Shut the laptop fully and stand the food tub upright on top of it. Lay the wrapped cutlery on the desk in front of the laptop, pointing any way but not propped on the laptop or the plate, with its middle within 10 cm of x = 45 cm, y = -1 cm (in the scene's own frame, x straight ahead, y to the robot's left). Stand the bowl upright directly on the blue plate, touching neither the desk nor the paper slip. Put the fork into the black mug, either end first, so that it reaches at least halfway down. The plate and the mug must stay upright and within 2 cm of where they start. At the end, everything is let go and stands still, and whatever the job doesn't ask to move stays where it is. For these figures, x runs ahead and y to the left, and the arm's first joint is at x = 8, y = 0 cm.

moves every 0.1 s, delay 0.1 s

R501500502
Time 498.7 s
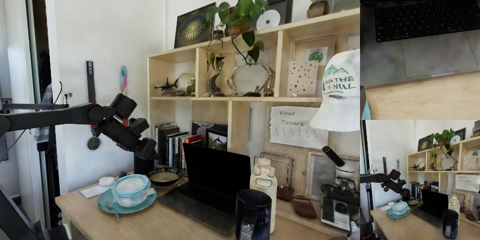C507 R474552411559563551566499425086

R505501507499499501500
R511503515499499502500
R517505523499498503500
R522509531498498504500
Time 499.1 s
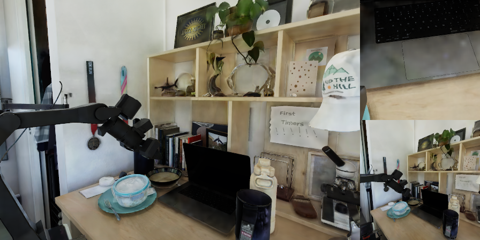C507 R478554416557566550567500425086

R525513536497498504500
R527519541497498505500
R529526546497497506500
R529532548497497506500
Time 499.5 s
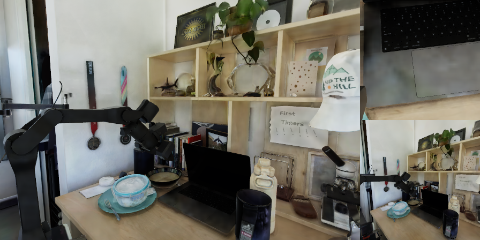C507 R489562432550572548569501427086

R528540550496497506500
R525545548496497505500
R522548547496497505500
R519552543496497505500
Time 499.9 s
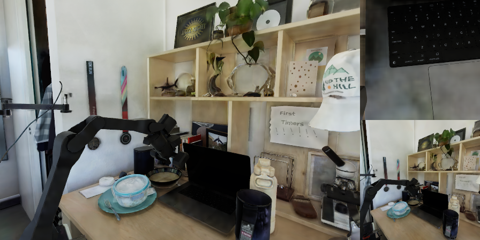C507 R499580451542578546572503430086

R515555539496497505500
R511552533497497505500
R508547527497498504500
R505539521498499503500
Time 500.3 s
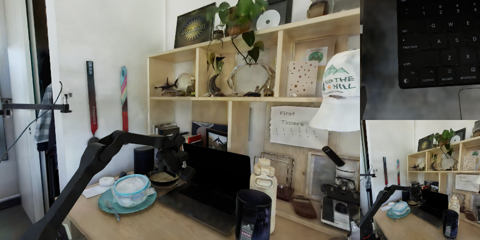C507 R503602464534583543574504433086

R503530515498499502500
R502518510
R501505504
hold
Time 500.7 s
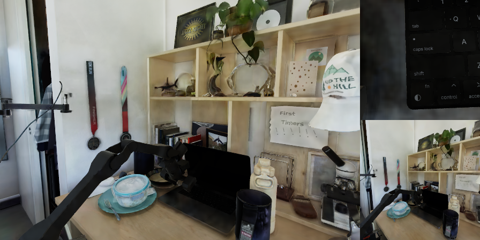C507 R503611468532585542575505433086

hold
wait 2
R500499504501500500500
R500500506502500499500
R501500506
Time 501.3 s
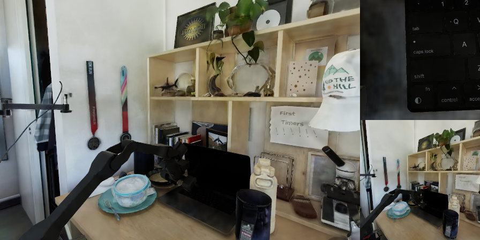C507 R503610469533584543574505433086

R500501505
R499500505501500499500
R498500504
R497501504
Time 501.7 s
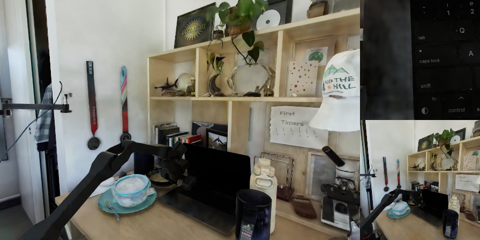C507 R504610471534583544574505433086

R498501504
R497500504
R496501504
R496501504
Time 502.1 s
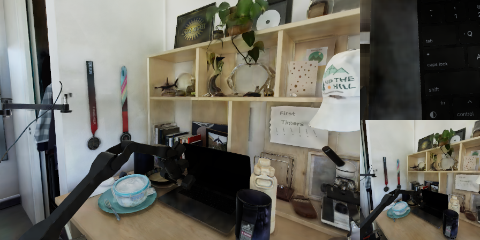C507 R502610472534583544574505433086

R496500504
R496500504
R496501504
R497500504
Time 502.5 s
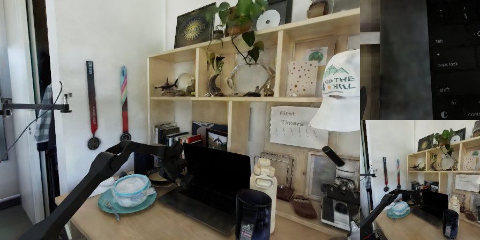C507 R501610474534583544574505433086

R497500503
R498501502
R498500501
hold
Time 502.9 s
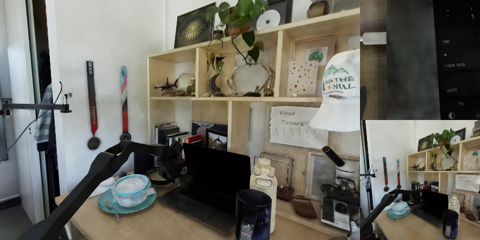C507 R500610474534583544574504433086

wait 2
R502496501502499499500
R509479502507499495500
R518456503513500489500
R524434501518500484500
R526420496521500480500
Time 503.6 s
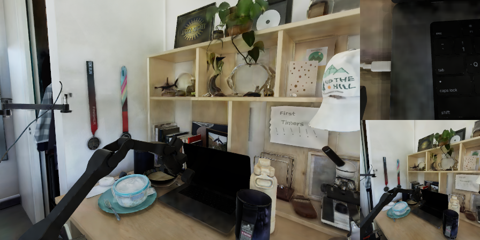C507 R506596476543571556575506434086

R523415490521500479500
R518415485520500478500
R511419482519500479500
R506437482514500484500
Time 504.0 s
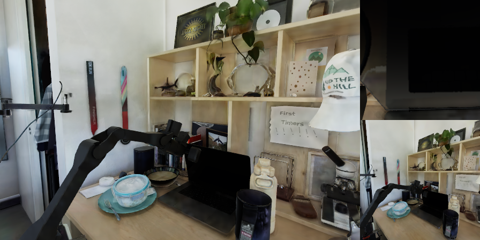C507 R514563472559537572577502436086

R503459487509500490500
R501483494504500495500
R500497498
hold
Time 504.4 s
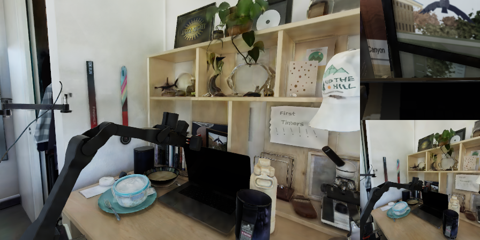C507 R515554469561526574577501436086

hold
hold
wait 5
R504499504500501500460
R507498509500500500460
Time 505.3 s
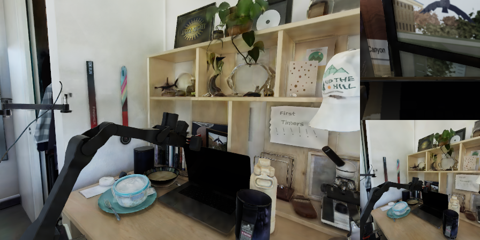C507 R515553469562526575577501436073

R510498511500500500465
R509499512501500499486
R509499512501500499507
R510499511
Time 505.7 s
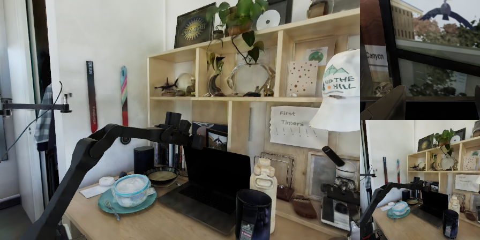C507 R519553474562525575577500436037

R510497511
R510499511501500500500
R510501511
R510505511
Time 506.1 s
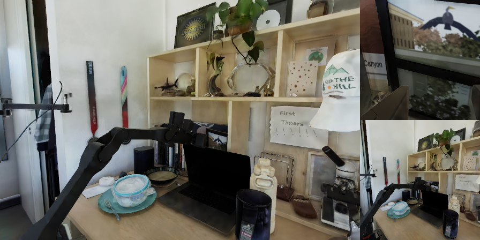C507 R523552478562524575577500436036

R509504511
R506503508
R503508504
R502513501499500501500
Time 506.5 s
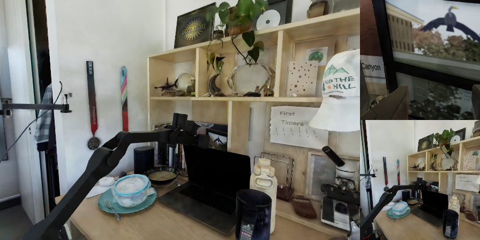C507 R525555482562524575577500436036

R499515497497500502500
R496513494495501503500
R494513493494500504500
R495511494496500504500
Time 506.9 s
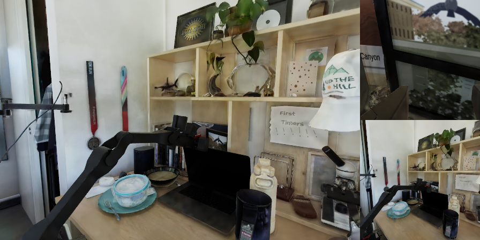C507 R524558480562528574577500436036

R495510493495500505500
R492511491494500506500
R491510489493500506500
R491512489493500506500
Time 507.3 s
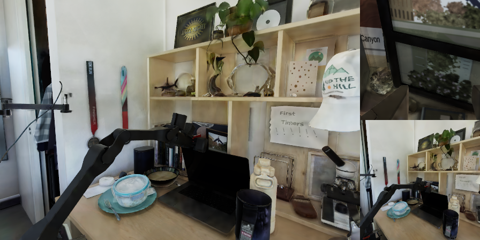C507 R521560476559537572577501436036

R491511489493500506500
R491510489493500505500
R491511490493500505500
R491512490493500506500
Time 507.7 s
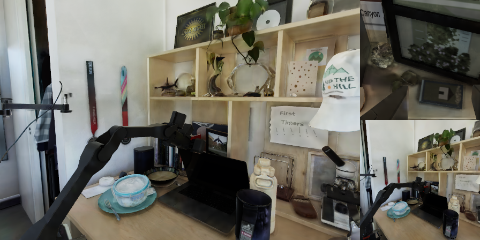C507 R517562472556547568577500436036

R492512489493500506500
R492510490494500505500
R493512490494500505500
R492514490494500505500
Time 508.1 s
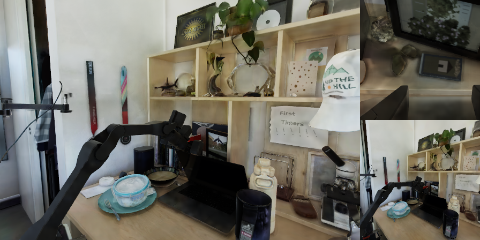C507 R514565468553556564577500436036

R492514490494500505500
R492513491494500505500
R493514492494500505500
R493515492494500505500
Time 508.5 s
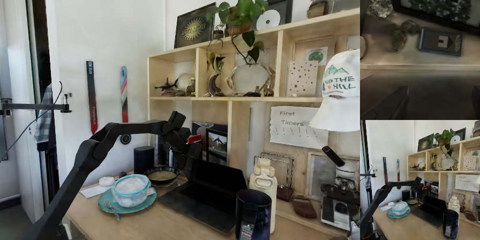C507 R511569464549563560577501436036

R493515492494500505500
R493516491494500505500
R494516491494500504500
R494517492495501504500
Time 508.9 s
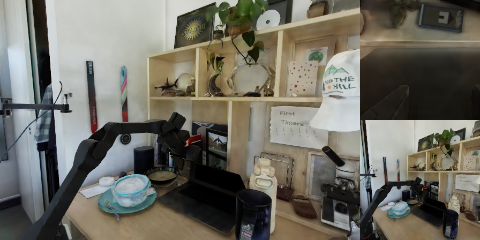C507 R508573461545570555577500436036

R494517493496500504500
R494516492496500503500
R493516492497500503500
R494514492497501502500
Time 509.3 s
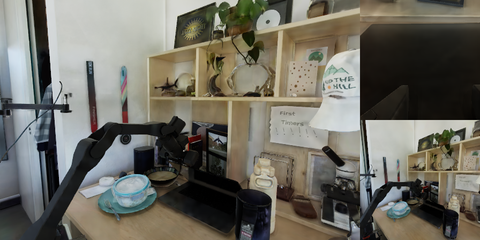C507 R505578458543574552577500436036

R495515493497500502500
R494514493497500503500
R495515493497500503500
R495514494497500502500
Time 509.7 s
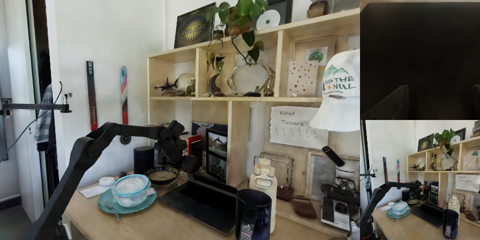C507 R503583455541577549577500436036

R496514494499503504500
R496515495500506506500
R496515495501508507500
R497513495500507506500
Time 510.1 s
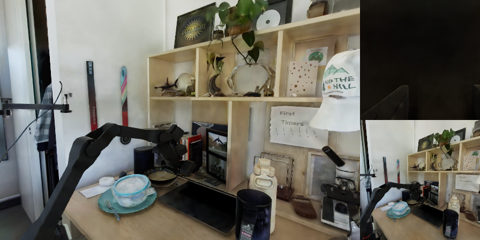C507 R502588453538580546573504431036

R499515496501509508500
R500515497503513510500
R500516497504515511500
R501515498504514510500
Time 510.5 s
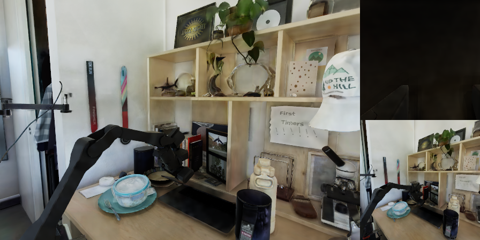C507 R501593452536583542559515421036

R501516498503514510500
R501517498503515511500
R502516499503515510500
R502516498503515510500
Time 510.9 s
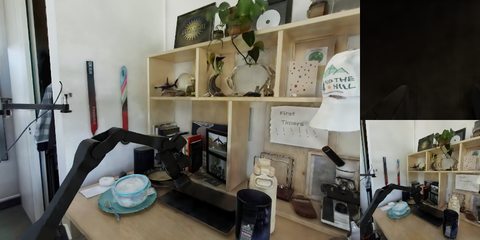C507 R501599451533586539540525412036

R503515499503515509500
R503515499503515509500
R503515500502514509500
R503515499502514509500
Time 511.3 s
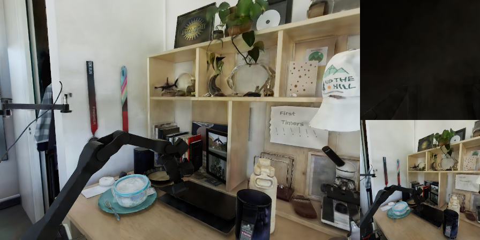C507 R502605451530589535518531407036

R504515500502515509500
R504516500502515508500
R504515500502514507500
R503514499502512507500
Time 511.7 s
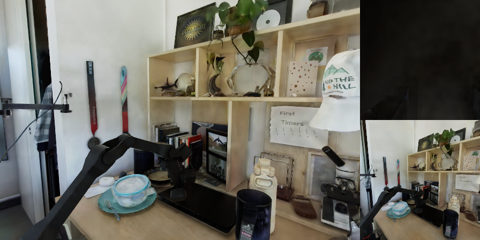C507 R504611450527591532495534406036

R502512500501507504500
R501511500500503502500
R500510500
R500509499
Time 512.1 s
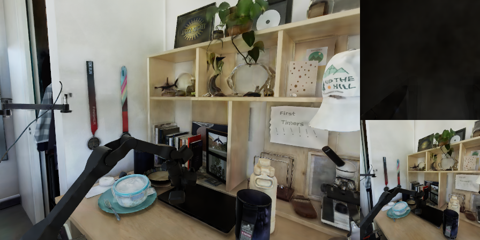C507 R504612451526591532488536407037

R499502499500502501500
R498497498501505502500
R498494498501506503500
R498490497501507503500
R497486498502507503500
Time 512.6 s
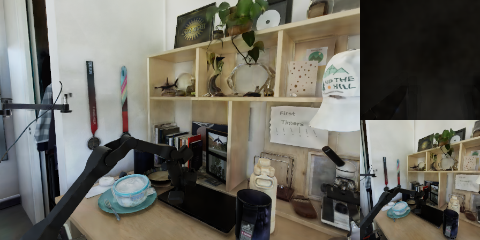C507 R504611450526592530480536409037

R498487499502506502500
R499487499502506502500
R499487499502506502500
R499485499502506502500
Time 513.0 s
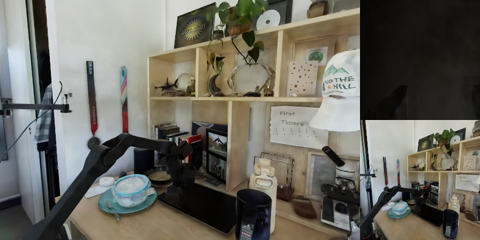C507 R503605449526592530471537412037

R498484498502506502500
R498484498502507502500
R498488498502506502500
R499493500501503501500
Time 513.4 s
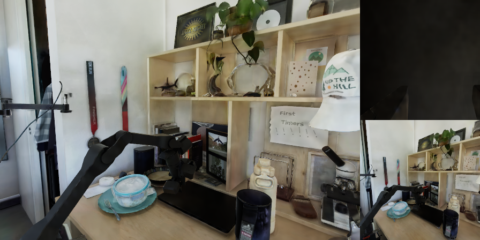C507 R502599449526592530462539416037

R500498500
hold
hold
hold
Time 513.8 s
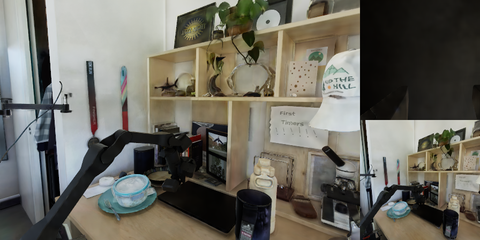C507 R502599449526592530462539416037

R497499501
R488496504501502501500
R474493508501504502500
R459488511501506502500
R448487510501506502500
R440486507502508503500
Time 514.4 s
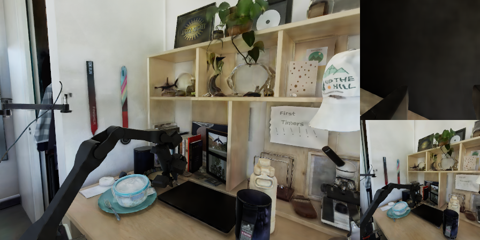C507 R487595453526592530456538419037

R434486504503509503500
R429487499503509503500
R428490492503510503500
R430490485504511502500
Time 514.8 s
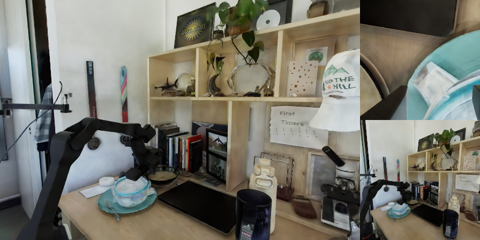C507 R460589453526592530445540427037

R435494480505510502500
R440496477505510502500
R447499475505509502500
R455501474505508502500
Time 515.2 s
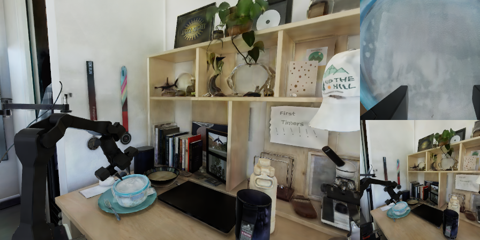C507 R435586444529590532435543438037

R465503474505507502500
R473503479505506502500
R481503484503505501500
R489502490502503500500
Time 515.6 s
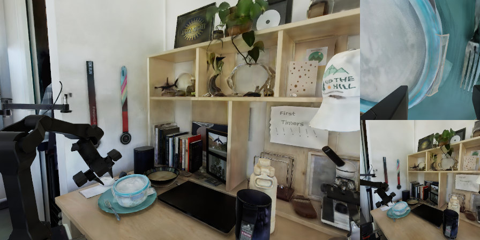C507 R423587435530589535429545446037

R496501495
hold
hold
hold
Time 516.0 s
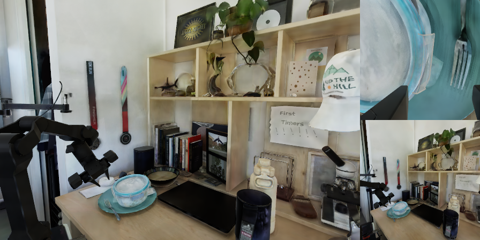C507 R422587434531588535429546447037

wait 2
R503504503
R506508505
R507510506
R507511506
R507511506
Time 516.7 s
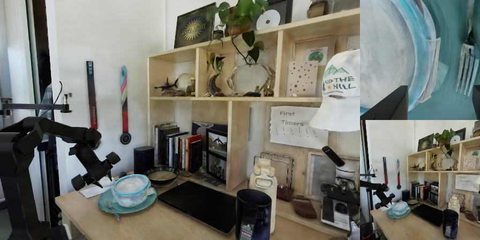C507 R425590436531588535429546447037

R506511506
R506511506
R507511506
R506511505
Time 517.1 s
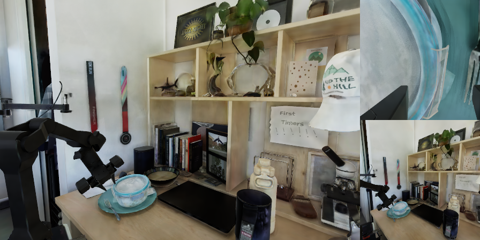C507 R428595438531588535429546447037

R505510506
R504509505
R504509504
R503509504
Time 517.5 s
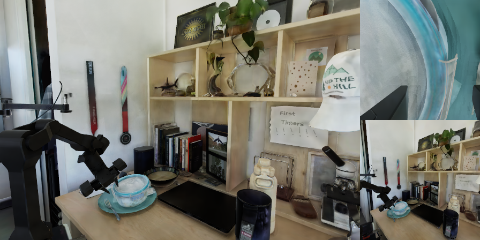C507 R430598440531588535429546447037

R503508504
R503508503
R502508503
R501505502500500500462
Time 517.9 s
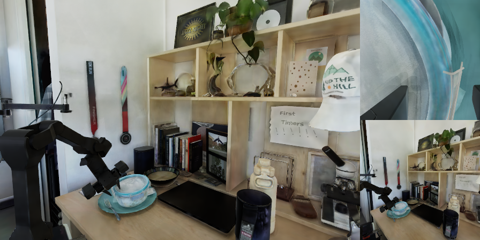C507 R431602441531588535428546447037

R500502501500500500462
R500500500500500500477
R499503499499499501485
R499502499499499501485
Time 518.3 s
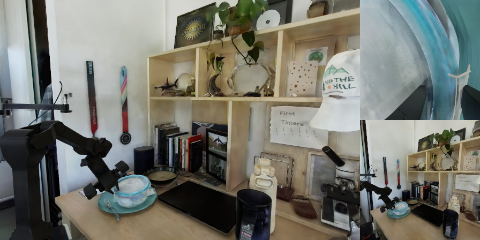C507 R432601442532587536429548448016

R499502499499500501485
R499497499
R499492499
R499488499
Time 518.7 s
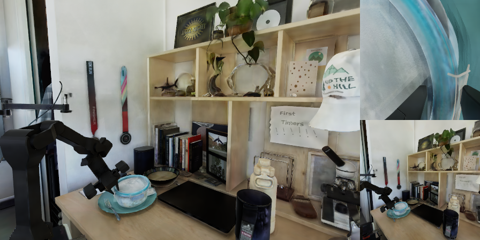C507 R431600441531588535429546447015

R499487498
R499487497501500500487
R499486496501500500487
R499485495501500499487
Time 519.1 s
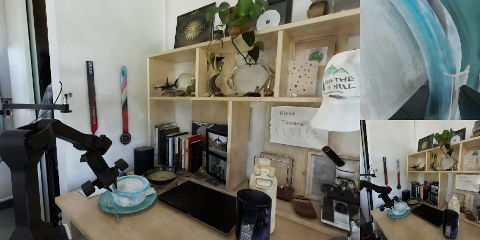C507 R430597440530589534428545446013

R499487494
R498487494
R498487493
R499490497
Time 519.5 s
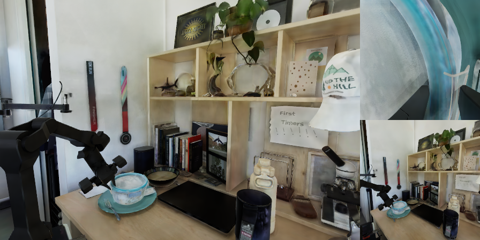C507 R429593437530589534429545446013

R500495500
R501497502
R501497502
R501497501
R501498501
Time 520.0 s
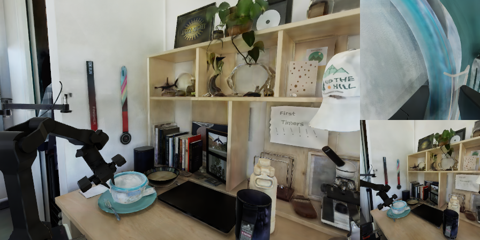C507 R429592436530589534429545446013

hold
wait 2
R502499501
R510498505499499500490
R522496509498498500490
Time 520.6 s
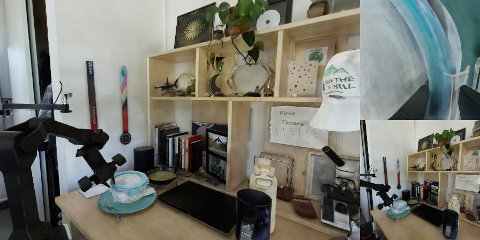C507 R431591437531589535429545447013

R534495512497496500490
R545495513496495500490
R555494513497494500490
R564494509497494499490
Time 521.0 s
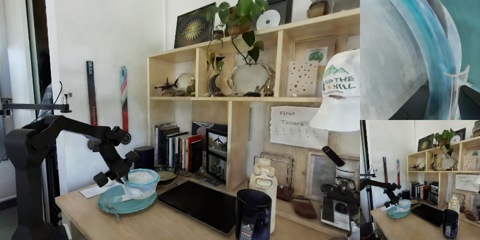C507 R448589443528590533432543440013

R571496504497493499490
R575497498498493499490
R578499490499494498490
R575500483499494498490
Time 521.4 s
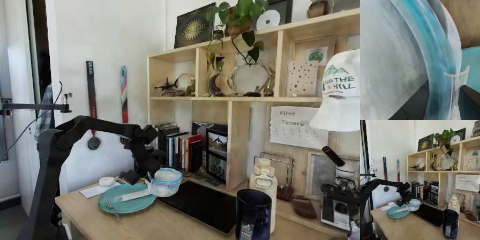C507 R478589442526591533438542433013

R571501478499494497490
R562502476500494497490
R551502477501495497490
R538502481500496498490
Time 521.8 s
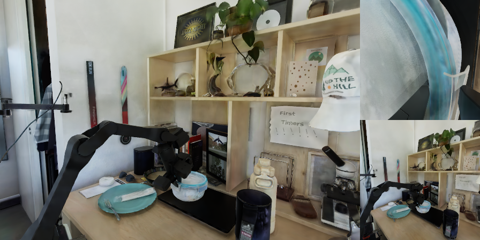C507 R503590433527590534445543429013

R522501488
R508501495
hold
hold
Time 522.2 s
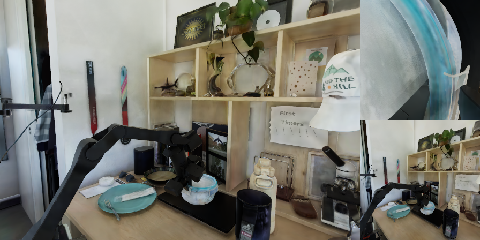C507 R509591430527590535446544428013

hold
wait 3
R501505500502500499490
R501512500
R500509500502500499490
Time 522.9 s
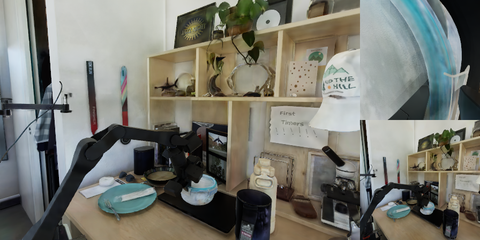C507 R509593430527589536447545429013

R500507500
R501507501501500498490
R501507500
R501507500
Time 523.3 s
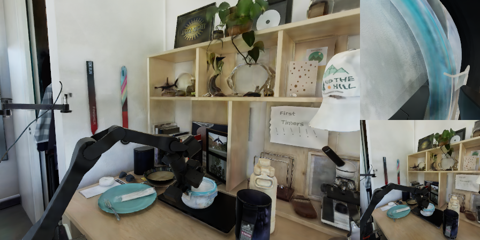C507 R509596430529588538447547429013

R500504499500500500523
R500503499500500501523
R499503500500500501521
R499502500
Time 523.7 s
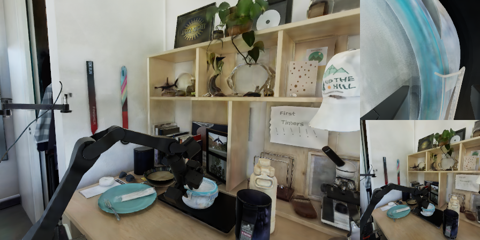C507 R509596430529588538448548429037

hold
hold
hold
R498495498
R496490495
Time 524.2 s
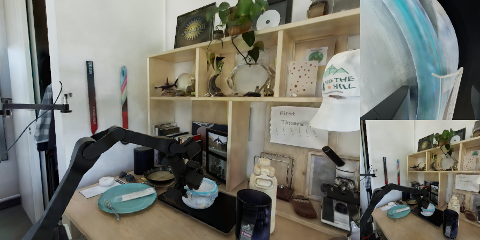C507 R509596430528588538447547429036

R494488494
R494488495
R493489495
R491489495
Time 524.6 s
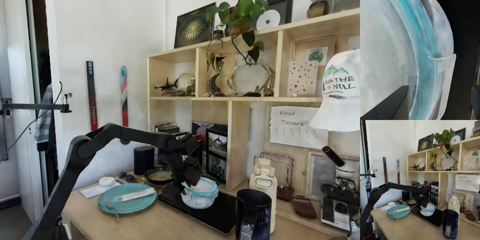C507 R506591428529588538447548430036

R494494497
R498498499
hold
hold
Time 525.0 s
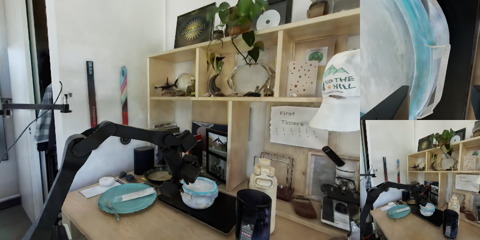C507 R505589427529588538447548430036

R495501501500500501500
R480504503500501504500
R461507504500502508500
R443511504501503512500
R431515501500504515500
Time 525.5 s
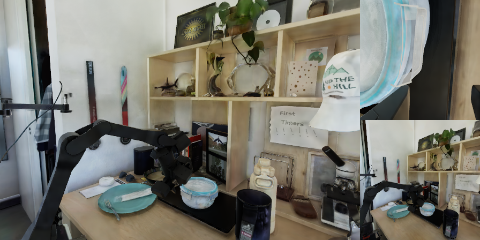C507 R491592428521590537441542431036

R423518495498505516500
R421519488497506516500
R423521482496506515500
R431521478495506514500
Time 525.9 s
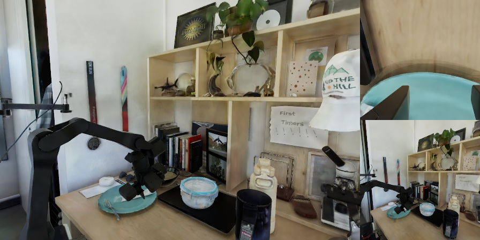C507 R461598424505594533429526435036

R442519478495506512500
R456515481496505509500
R474510487497503505500
R490504494
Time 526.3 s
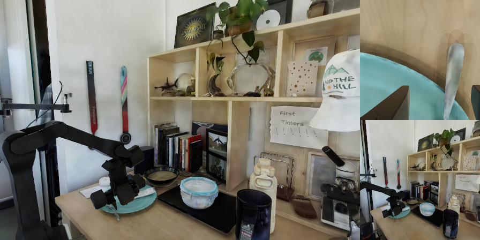C507 R442604417494596527422513439036

R498501499
hold
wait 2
R500505501
R499510503
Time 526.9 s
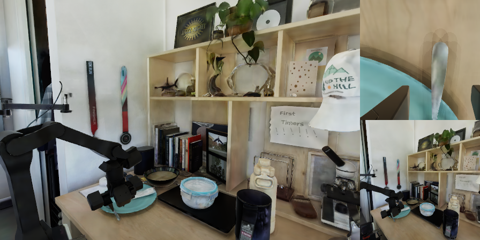C507 R442604416494596527422513439036

R498512504
R498513503
R498513503
R498513503500501500500
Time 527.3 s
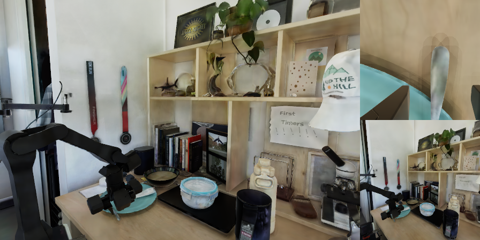C507 R441609418494596527422513439036

R498512503
R499513503
R499511503
R499509503
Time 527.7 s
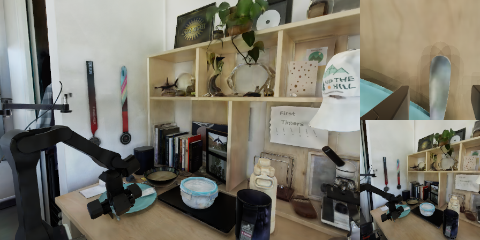C507 R440614419495596528422513439036

R499509503
R500509503
R500509503
R500508502
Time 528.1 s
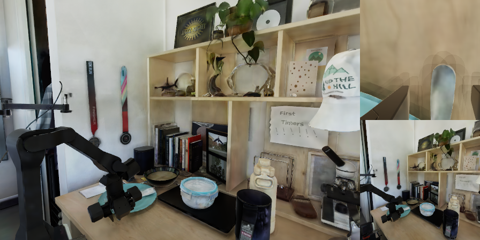C507 R440617420495596528422513439036

R499505501500500500464
R500502500500501501464
R500500500500501500478
R500500500500500500490
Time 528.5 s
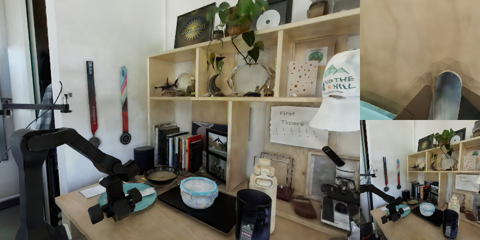C507 R440618420495596528421513440010

R500501499500500500490
R500500500500500500490
R500495499
R500488500
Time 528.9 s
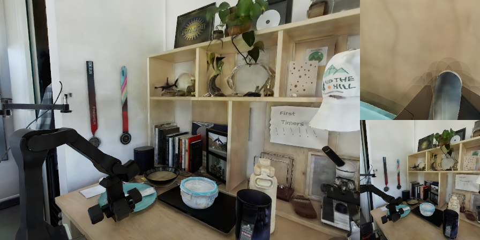C507 R440618420495596528421513440010

R499486498
R498486498
R498487496
R497487495
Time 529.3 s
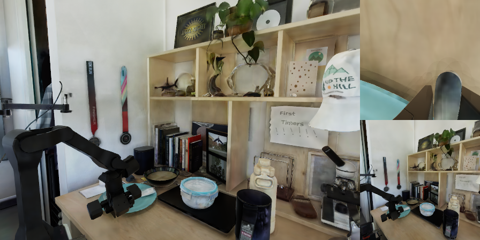C507 R439613419495596527421513440010

R497487493
R497487493
R498492496
R500497500
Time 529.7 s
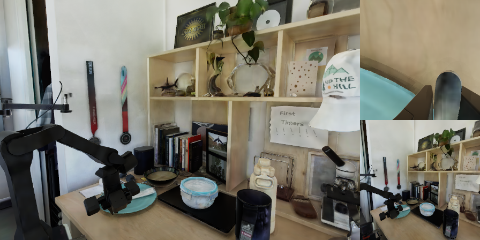C507 R438608417495596527421513440010

hold
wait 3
R502498502
R510495505502498498490
R521489510504497494490
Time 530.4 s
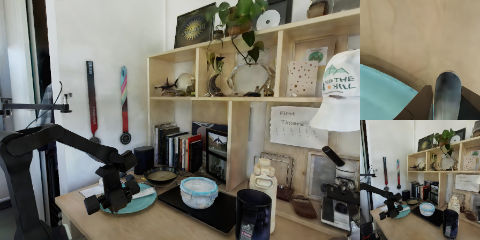C507 R440607418496596528421514440010

R532483515506496491490
R543477518508495488490
R554472518508494485490
R563466516508494481490
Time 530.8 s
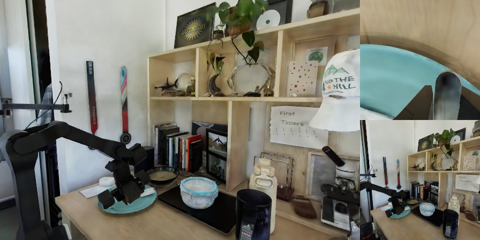C507 R456599425507592538429532437010

R570461512507494478490
R578457507506494475490
R582453500504494473490
R585449491501495471490
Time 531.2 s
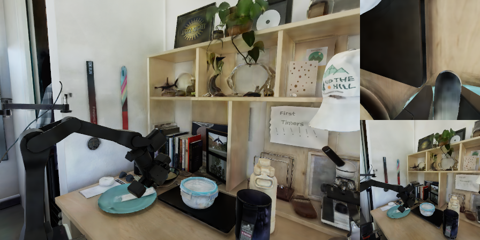C507 R486584428532582548449557435010

R585445481498496470490
R584444473496497469490
R580443464493499469490
R574442457491501469490
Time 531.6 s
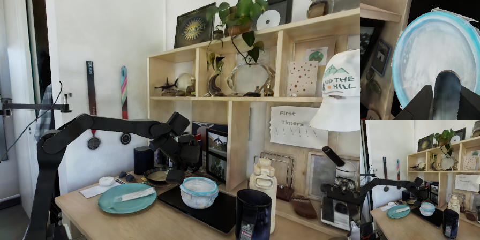C507 R520563419560565547480569431010

R567443450489502471490
R559445447487503473490
R550449446486504475490
R541454448486505477490
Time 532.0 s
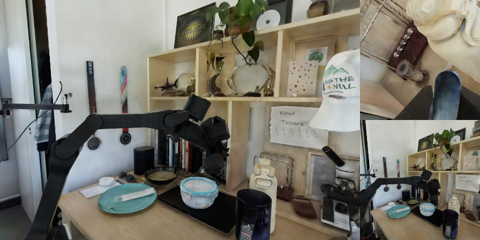C507 R545542398582544536503560420010

R533459450486505480490
R525464455487505484490
R518471463490505487490
R512479473492504491490
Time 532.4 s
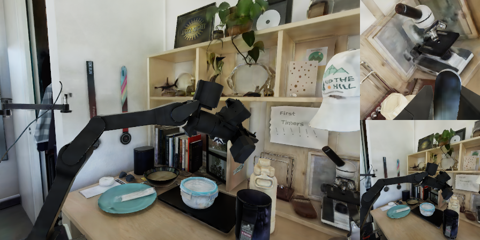C507 R556528380593528524510544411010

R507488485495502495490
R503495493498501498490
hold
hold
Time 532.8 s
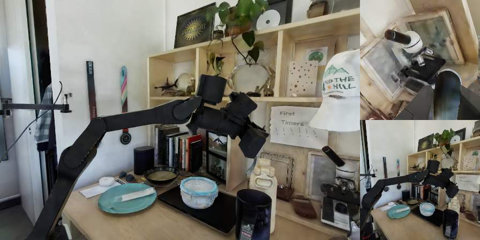C507 R558525376594525521510540409010

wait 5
R502508503497499500490
R508531509490498502490
R513561518482495504490
R512582523477494505490
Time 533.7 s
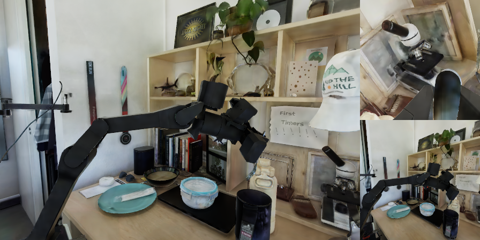C507 R560536379593529521513529405010

R506589524475492505490
R500576520478493504490
R498549512485495502490
R498520504494498501490
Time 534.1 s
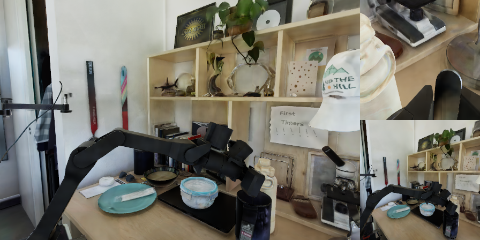C507 R561566388589541521522501403010

R499503501
R500498500
hold
hold
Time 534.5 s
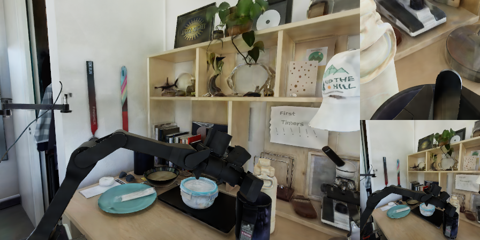C507 R560567388589541521523500403010

hold
R501504500
R501506501499500501490
R501510501499500503490
R502511500499500503490
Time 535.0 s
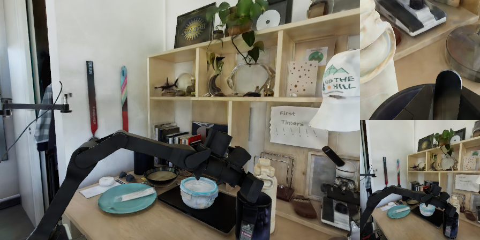C507 R561569388588543520522500403010

R502510499500500503490
R501509500
R501506500499500501514
R500503500499500501514
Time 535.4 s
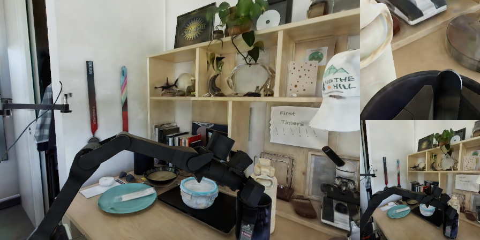C507 R561572388587545520522500403010

R500501499500500501514
hold
hold
hold
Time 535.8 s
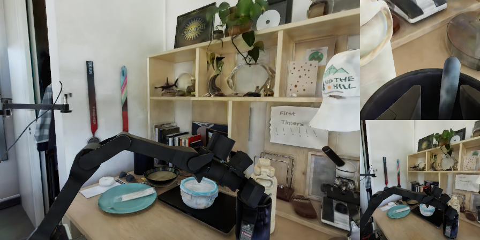C507 R561572388587546520522500403022

hold
R497496499500500500540
R494491499500500500540
R493488498500500500536
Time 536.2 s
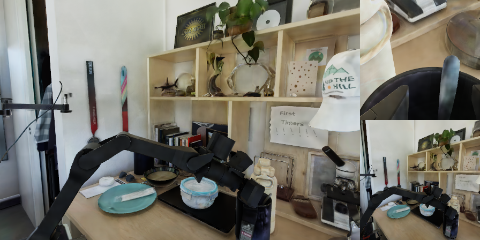C507 R560571387587546520522500403058

R492487498500500500515
R491489498
R490489498
R490489498
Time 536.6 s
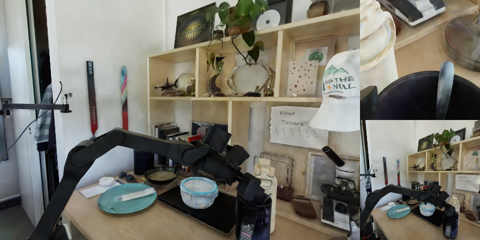C507 R557566387587546520522500403073

R491490498
R490489498
R490489498
R494494499
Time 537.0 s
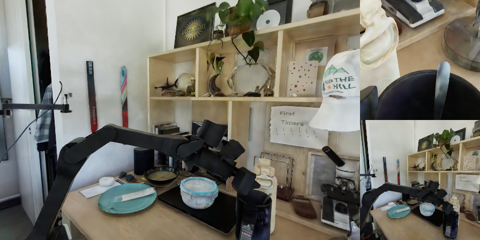C507 R553562386587546520522500403073

R498497499
hold
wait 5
R498502506501500501500
R493506520502499504500
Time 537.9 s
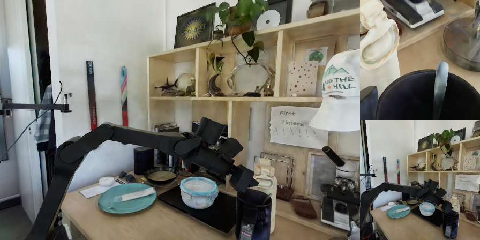C507 R553561386586546520522500403073

R485514540504497509500
R476521559506496513500
R464527573506496516500
R451531581505496519500
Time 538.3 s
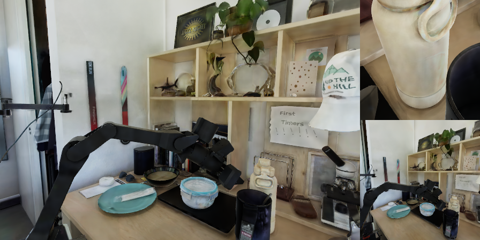C507 R543569407577558527526511404073

R439532584503496521500
R426532583500497522500
R415531577498498521500
R407528569495499519500
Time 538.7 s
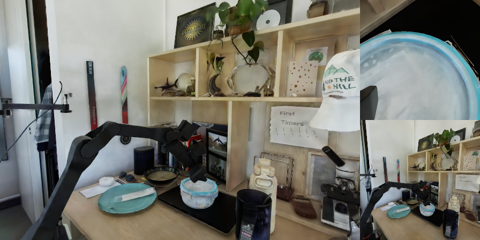C507 R513581440556577530526518405073

R403526557492499516500
R403521544491499513500
R407518532490499510500
R416515521490500507500
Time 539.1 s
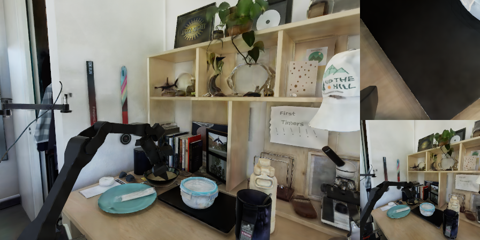C507 R474590459539590520524511404073

R427510513491500504500
R441507507492499502500
R455504503494499501500
R475501501497500500500
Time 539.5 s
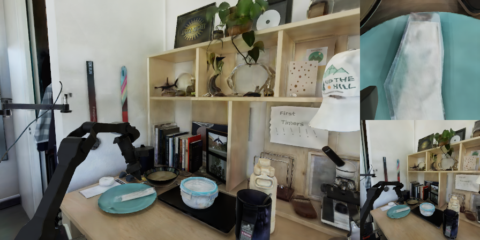C507 R449593462536593510526501403073

R491500500
hold
hold
hold
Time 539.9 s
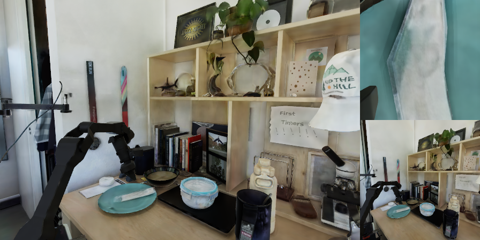C507 R447593462536593509525500403073

hold
R503505502
R506510503
R507513503
R507513503499501500500
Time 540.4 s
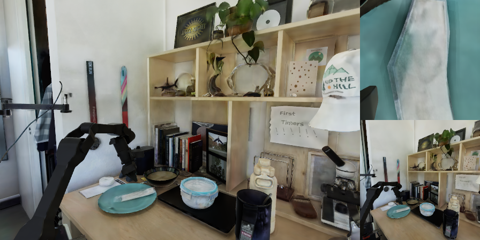C507 R449596463537593509525500403073

R506513503
R507512503
R508512503
R507514503500501500500
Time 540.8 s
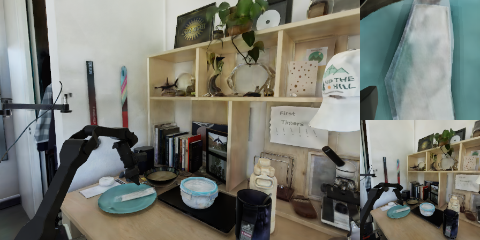C507 R451601464537593508524499403073

R507514503
R506513503
R507513502
R507513502
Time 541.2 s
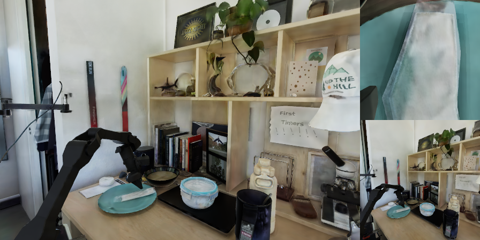C507 R454606465537592508523500403073

R507513503
R507513502
R506513503500501501500
R506514502
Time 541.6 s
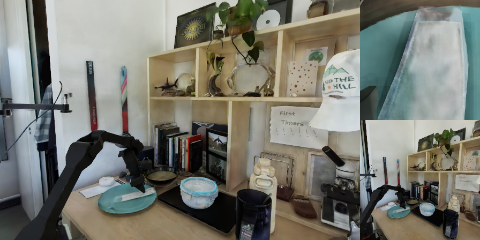C507 R457611466537593508522500403073

R505513502
R504513501
R503511501
R503510501
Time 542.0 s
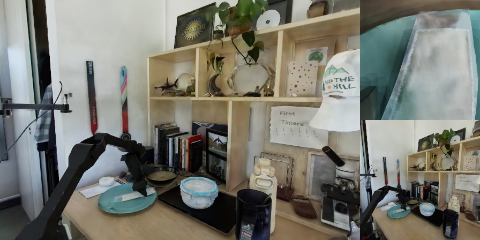C507 R459616467536593508522500402073

R502505500500500500460
R500503499500500500460
R500501500500500500460
R500499500500500500461
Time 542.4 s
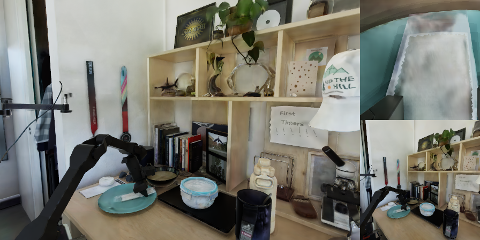C507 R459618467536593508522500402031

R500500500500500500469
R500500500500500500470
R500500500500500500471
R500500500500500500471
R497497499
R494493498
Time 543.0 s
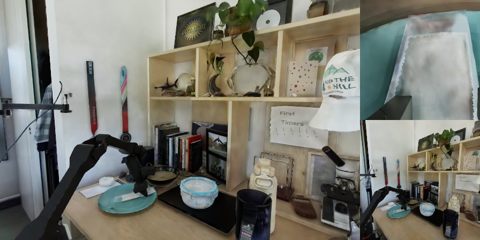C507 R459618467536593508522500402030

R491491497
R491492496
R491492496
R492492497
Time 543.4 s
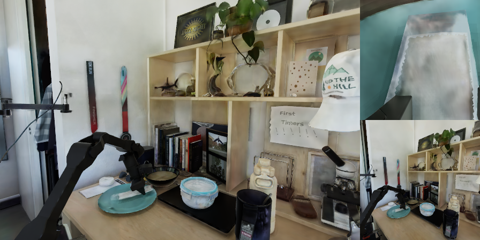C507 R456614465536593508522500402030

R493491497
R494490498
R495489498
R496488499
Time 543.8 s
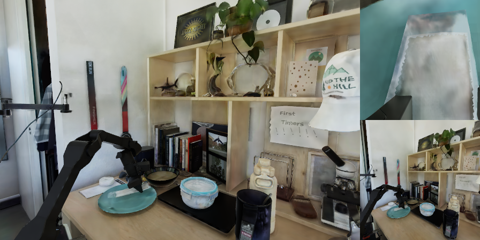C507 R453610464536593508522500402030

R498493499
R499497500
hold
hold
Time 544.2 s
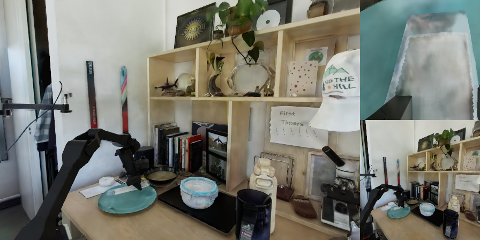C507 R453608464537593508522500402030

R506501495
R523502483499502500490
R544503465499504500490
R558504447500504501490
R561506433500505501490
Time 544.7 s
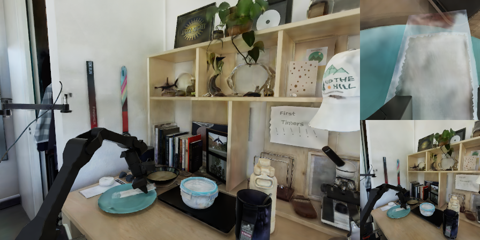C507 R467609452536593506518499402030

R558507423500505500490
R547508420499505499490
R534508426500504499490
R521507440500504499490
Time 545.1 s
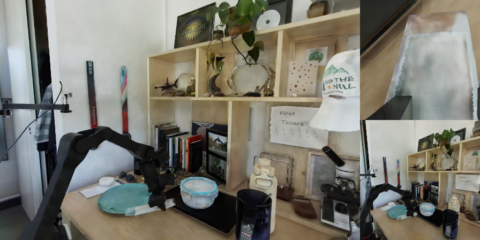C507 R487612421537593503510499401030

R511505462
R504502486
R501500498
hold
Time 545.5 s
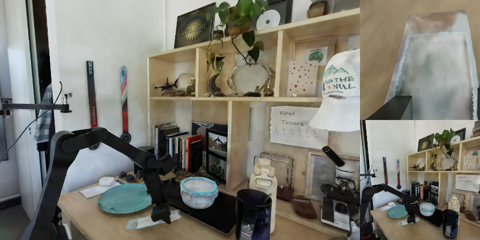C507 R490613412537593503508499400030

hold
hold
R500505501
R500510501
R500513500
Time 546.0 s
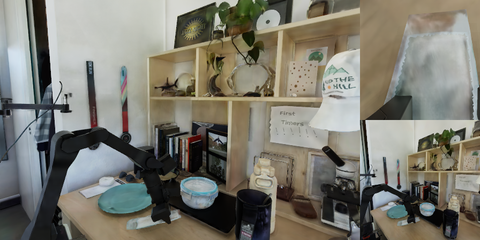C507 R490614412537593503509500400030

R500512499
R500510499
R500508499
R499505500500500500523
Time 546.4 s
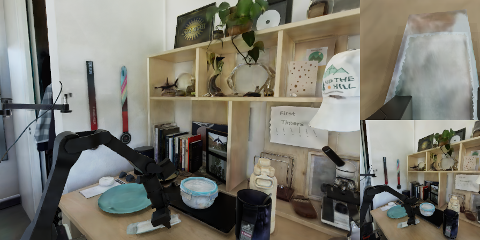C507 R490618412537593503509500400030

R499502500500500500523
R500500500500500500522
hold
hold
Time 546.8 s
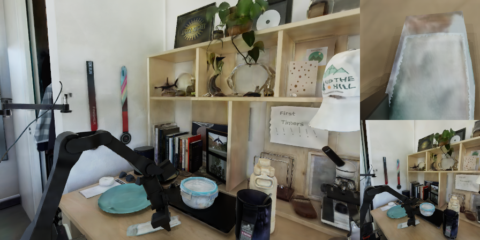C507 R490619412537593503509500400051

hold
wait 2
R500495500
R500490500
R500486500
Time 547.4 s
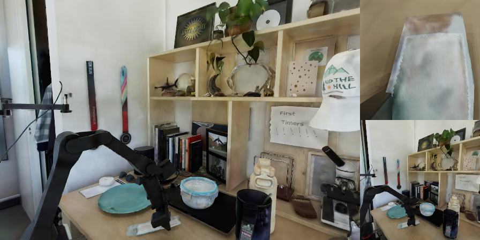C507 R490617412537593503509500400051

R500485500
R500486499500500500484
R500486499500500500484
R499487500500500500493
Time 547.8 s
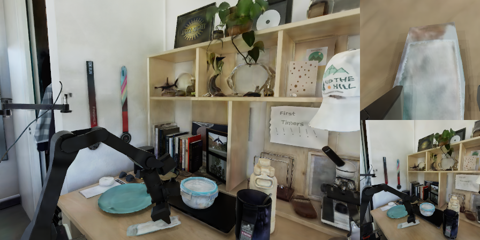C507 R490611412537593503509500400027

R499486500500500500508
R500492500
R500497500
hold
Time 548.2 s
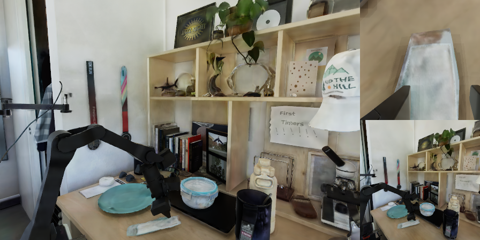C507 R490608412538593503509500400034

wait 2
R500500503501501500500
R499498513504502500500
R497496527508504500500
R494495540512506501500
R491494549516508502500
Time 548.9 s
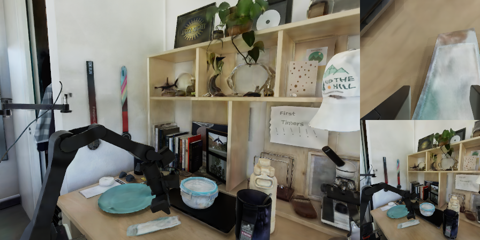C507 R489606421538592510503509400034

R486492557518509503500
R480491563520509505500
R476489565520509506500
R472489564520509508500
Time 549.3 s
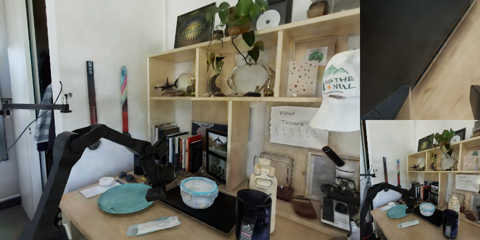C507 R482603445535589528489534407034

R468489561519509510500
R466490556518508511500
R467490549516506511500
R471492540512505510500
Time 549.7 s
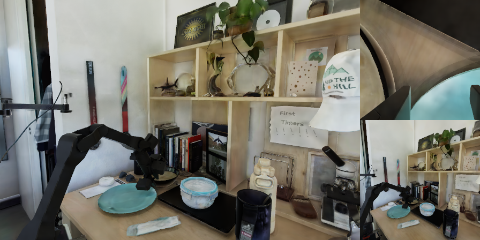C507 R468599468528585546473552419034

R477494529509504508500
R485496518505502505500
R494500507
hold
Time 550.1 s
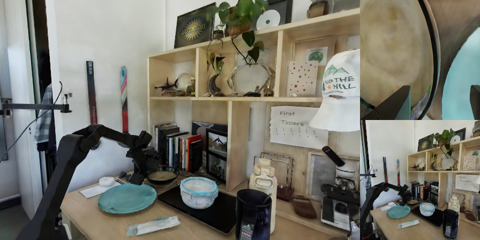C507 R462598476523583551466556425034

hold
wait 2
R501505502
R503509505
R504512506
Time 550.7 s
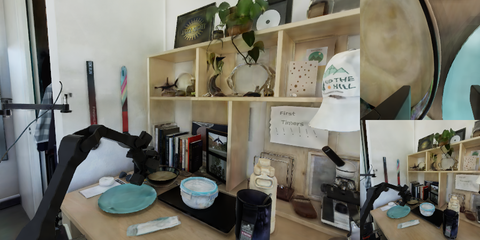C507 R462600476523583551466556425034

R504512507
R504511507
R504511508
R503511508
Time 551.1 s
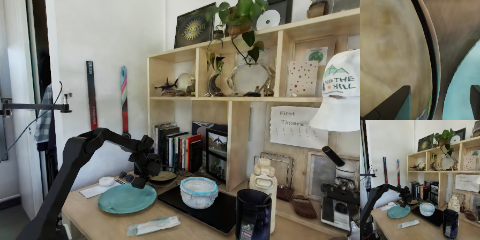C507 R464605479523583551466556425034

R503511508
R503511508
R503511508
R502509506
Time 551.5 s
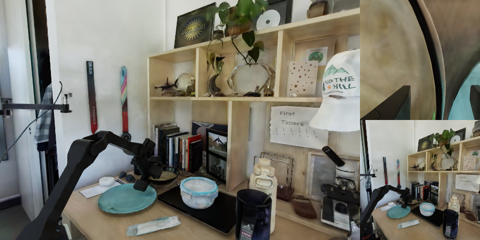C507 R465609482523583551466556425034

R502508506
R501504504501500499465
R500502502501500500465
R500501499500500500478
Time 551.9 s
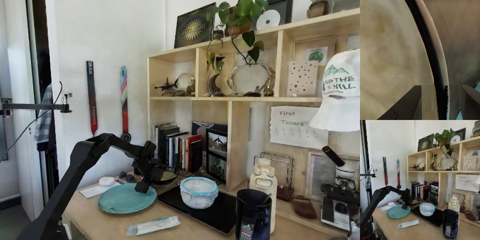C507 R466612484524582552466557425006

R500499500500500500494
R499500500500500500494
R499499500500500500494
R500495499
R500489500
R499486499
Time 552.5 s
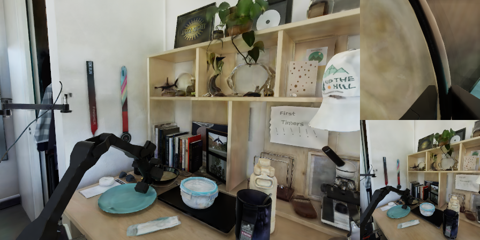C507 R466611483523583551465556424006

R500485499
R499485499503500499495
R499482499504500498495
R499482498505500498495
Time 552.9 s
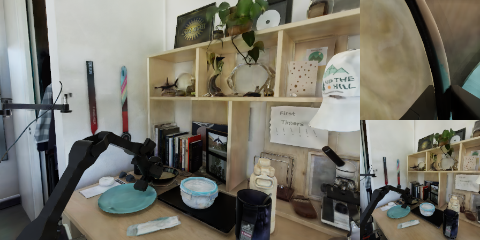C507 R465608481523583551466556425005

R500481498505500497495
R499481498506500497495
R499482498505500498495
R500487499504500499495
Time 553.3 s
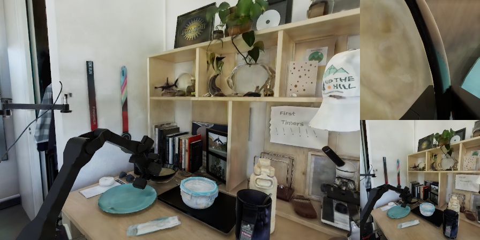C507 R464602480525580555467560427005

R500491501
R500494502
R501494502
R501494502
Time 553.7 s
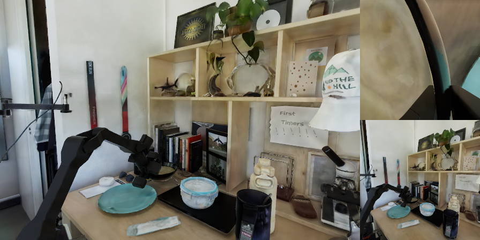C507 R464602480525579556467561428005

R501495502
R501497501
R500498501
hold
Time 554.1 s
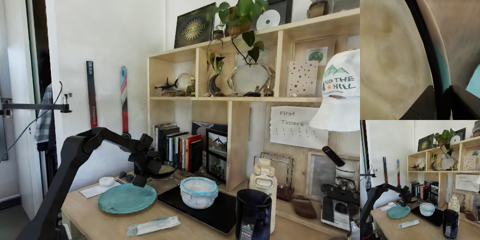C507 R464600480525578557467562429005

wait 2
R498499499
R494498493
R487497486499499500495
R480497479499498500495
R475498473499497500495
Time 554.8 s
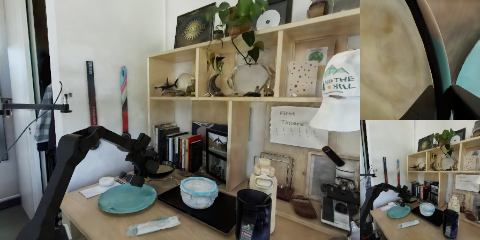C507 R460598475525578557468562428005

R471499467499497500495
R469502462499496500495
R468504458499496501495
R469508457499497501495
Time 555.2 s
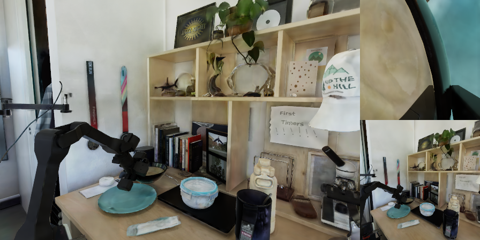C507 R448597461522579558472562427005

R470510457499497500495
R473513459499497500495
R476514463499497500495
R481512468
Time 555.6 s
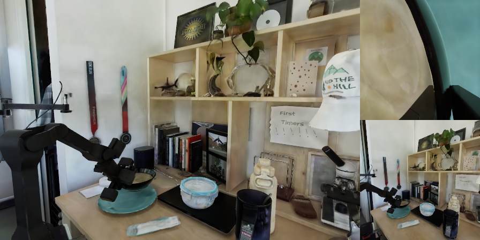C507 R437600445520579558475561425006

R486511476499498500495
R491508485
R497504494
R499502498
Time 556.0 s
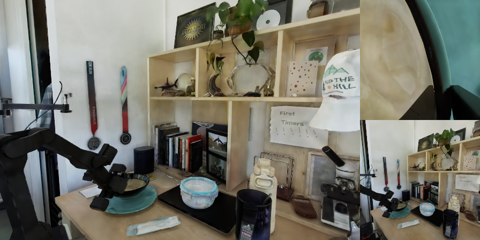C507 R434603438519579558476561424006

hold
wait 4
R500506500
R500511500
R500513500
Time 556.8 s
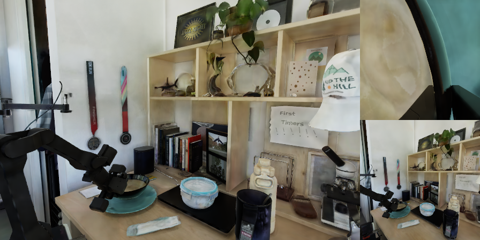C507 R434605438519579558476561425006

R500512500
R500510501
R500508501
R500507500
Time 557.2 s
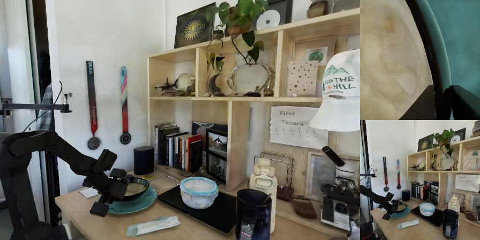C507 R434609438519579558476561424006

R500507500
R500505500500500500524
R500502500500500500524
R500501499499500501521
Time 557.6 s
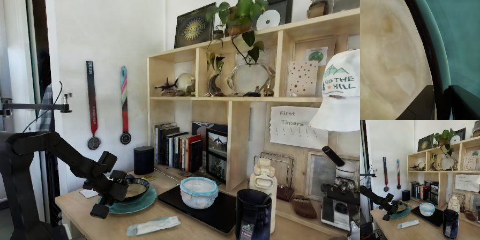C507 R434609439519578560477563426029

R499502498
R499503498
R499503499
R498499496
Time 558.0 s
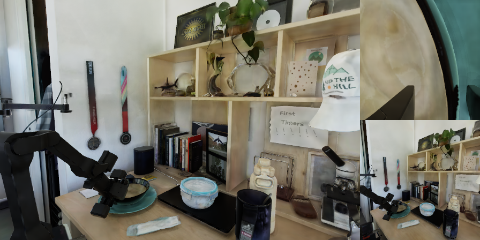C507 R434609438519578559476562425030

R498494493
R498491492
R497491492
R497491492
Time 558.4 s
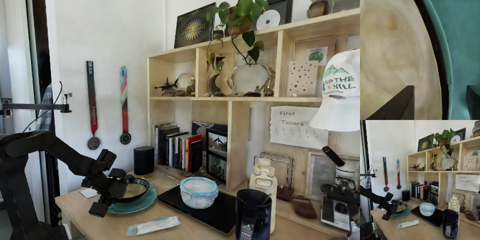C507 R433606436519579559476562425030

R497492492
R498492492
R498490493
R499494496
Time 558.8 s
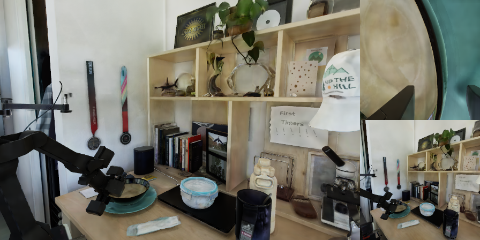C507 R432603433519579559476562425030

R500498499
hold
hold
R499495499
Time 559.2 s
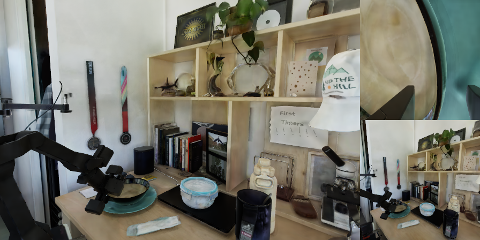C507 R432602433519579559476562425030

R499483497
R498468495
R497459491
R496457487
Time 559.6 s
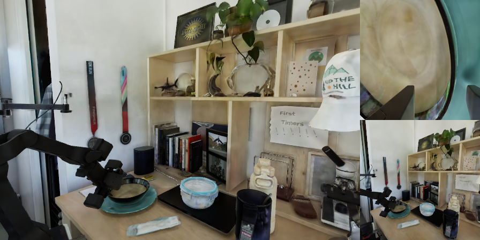C507 R431592431519579559476562425030

R496462485
R496475489
R498489495
R500497499
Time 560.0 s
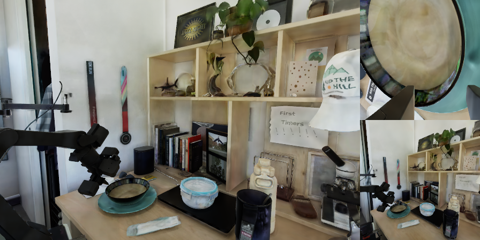C507 R430581427519579559476562425030

hold
hold
hold
hold
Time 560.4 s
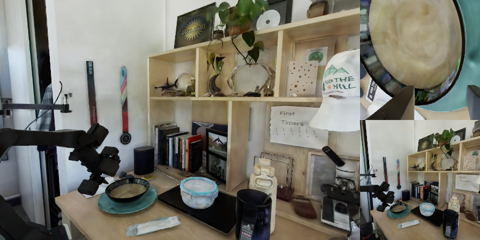C507 R430581427519579559476562425030

hold
hold
hold
hold
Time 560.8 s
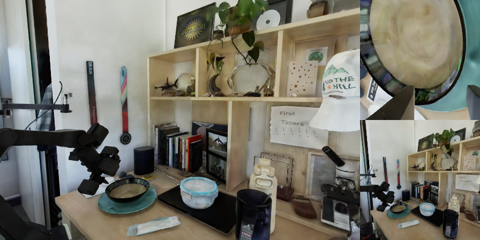C507 R430581427519579559476562425030

hold
hold
hold
hold
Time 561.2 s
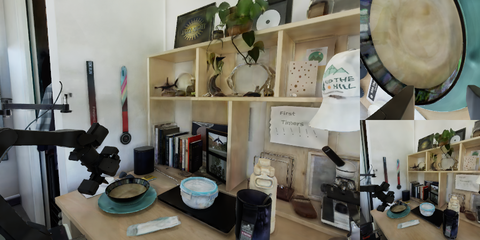C507 R430581427519579559476562425030

done
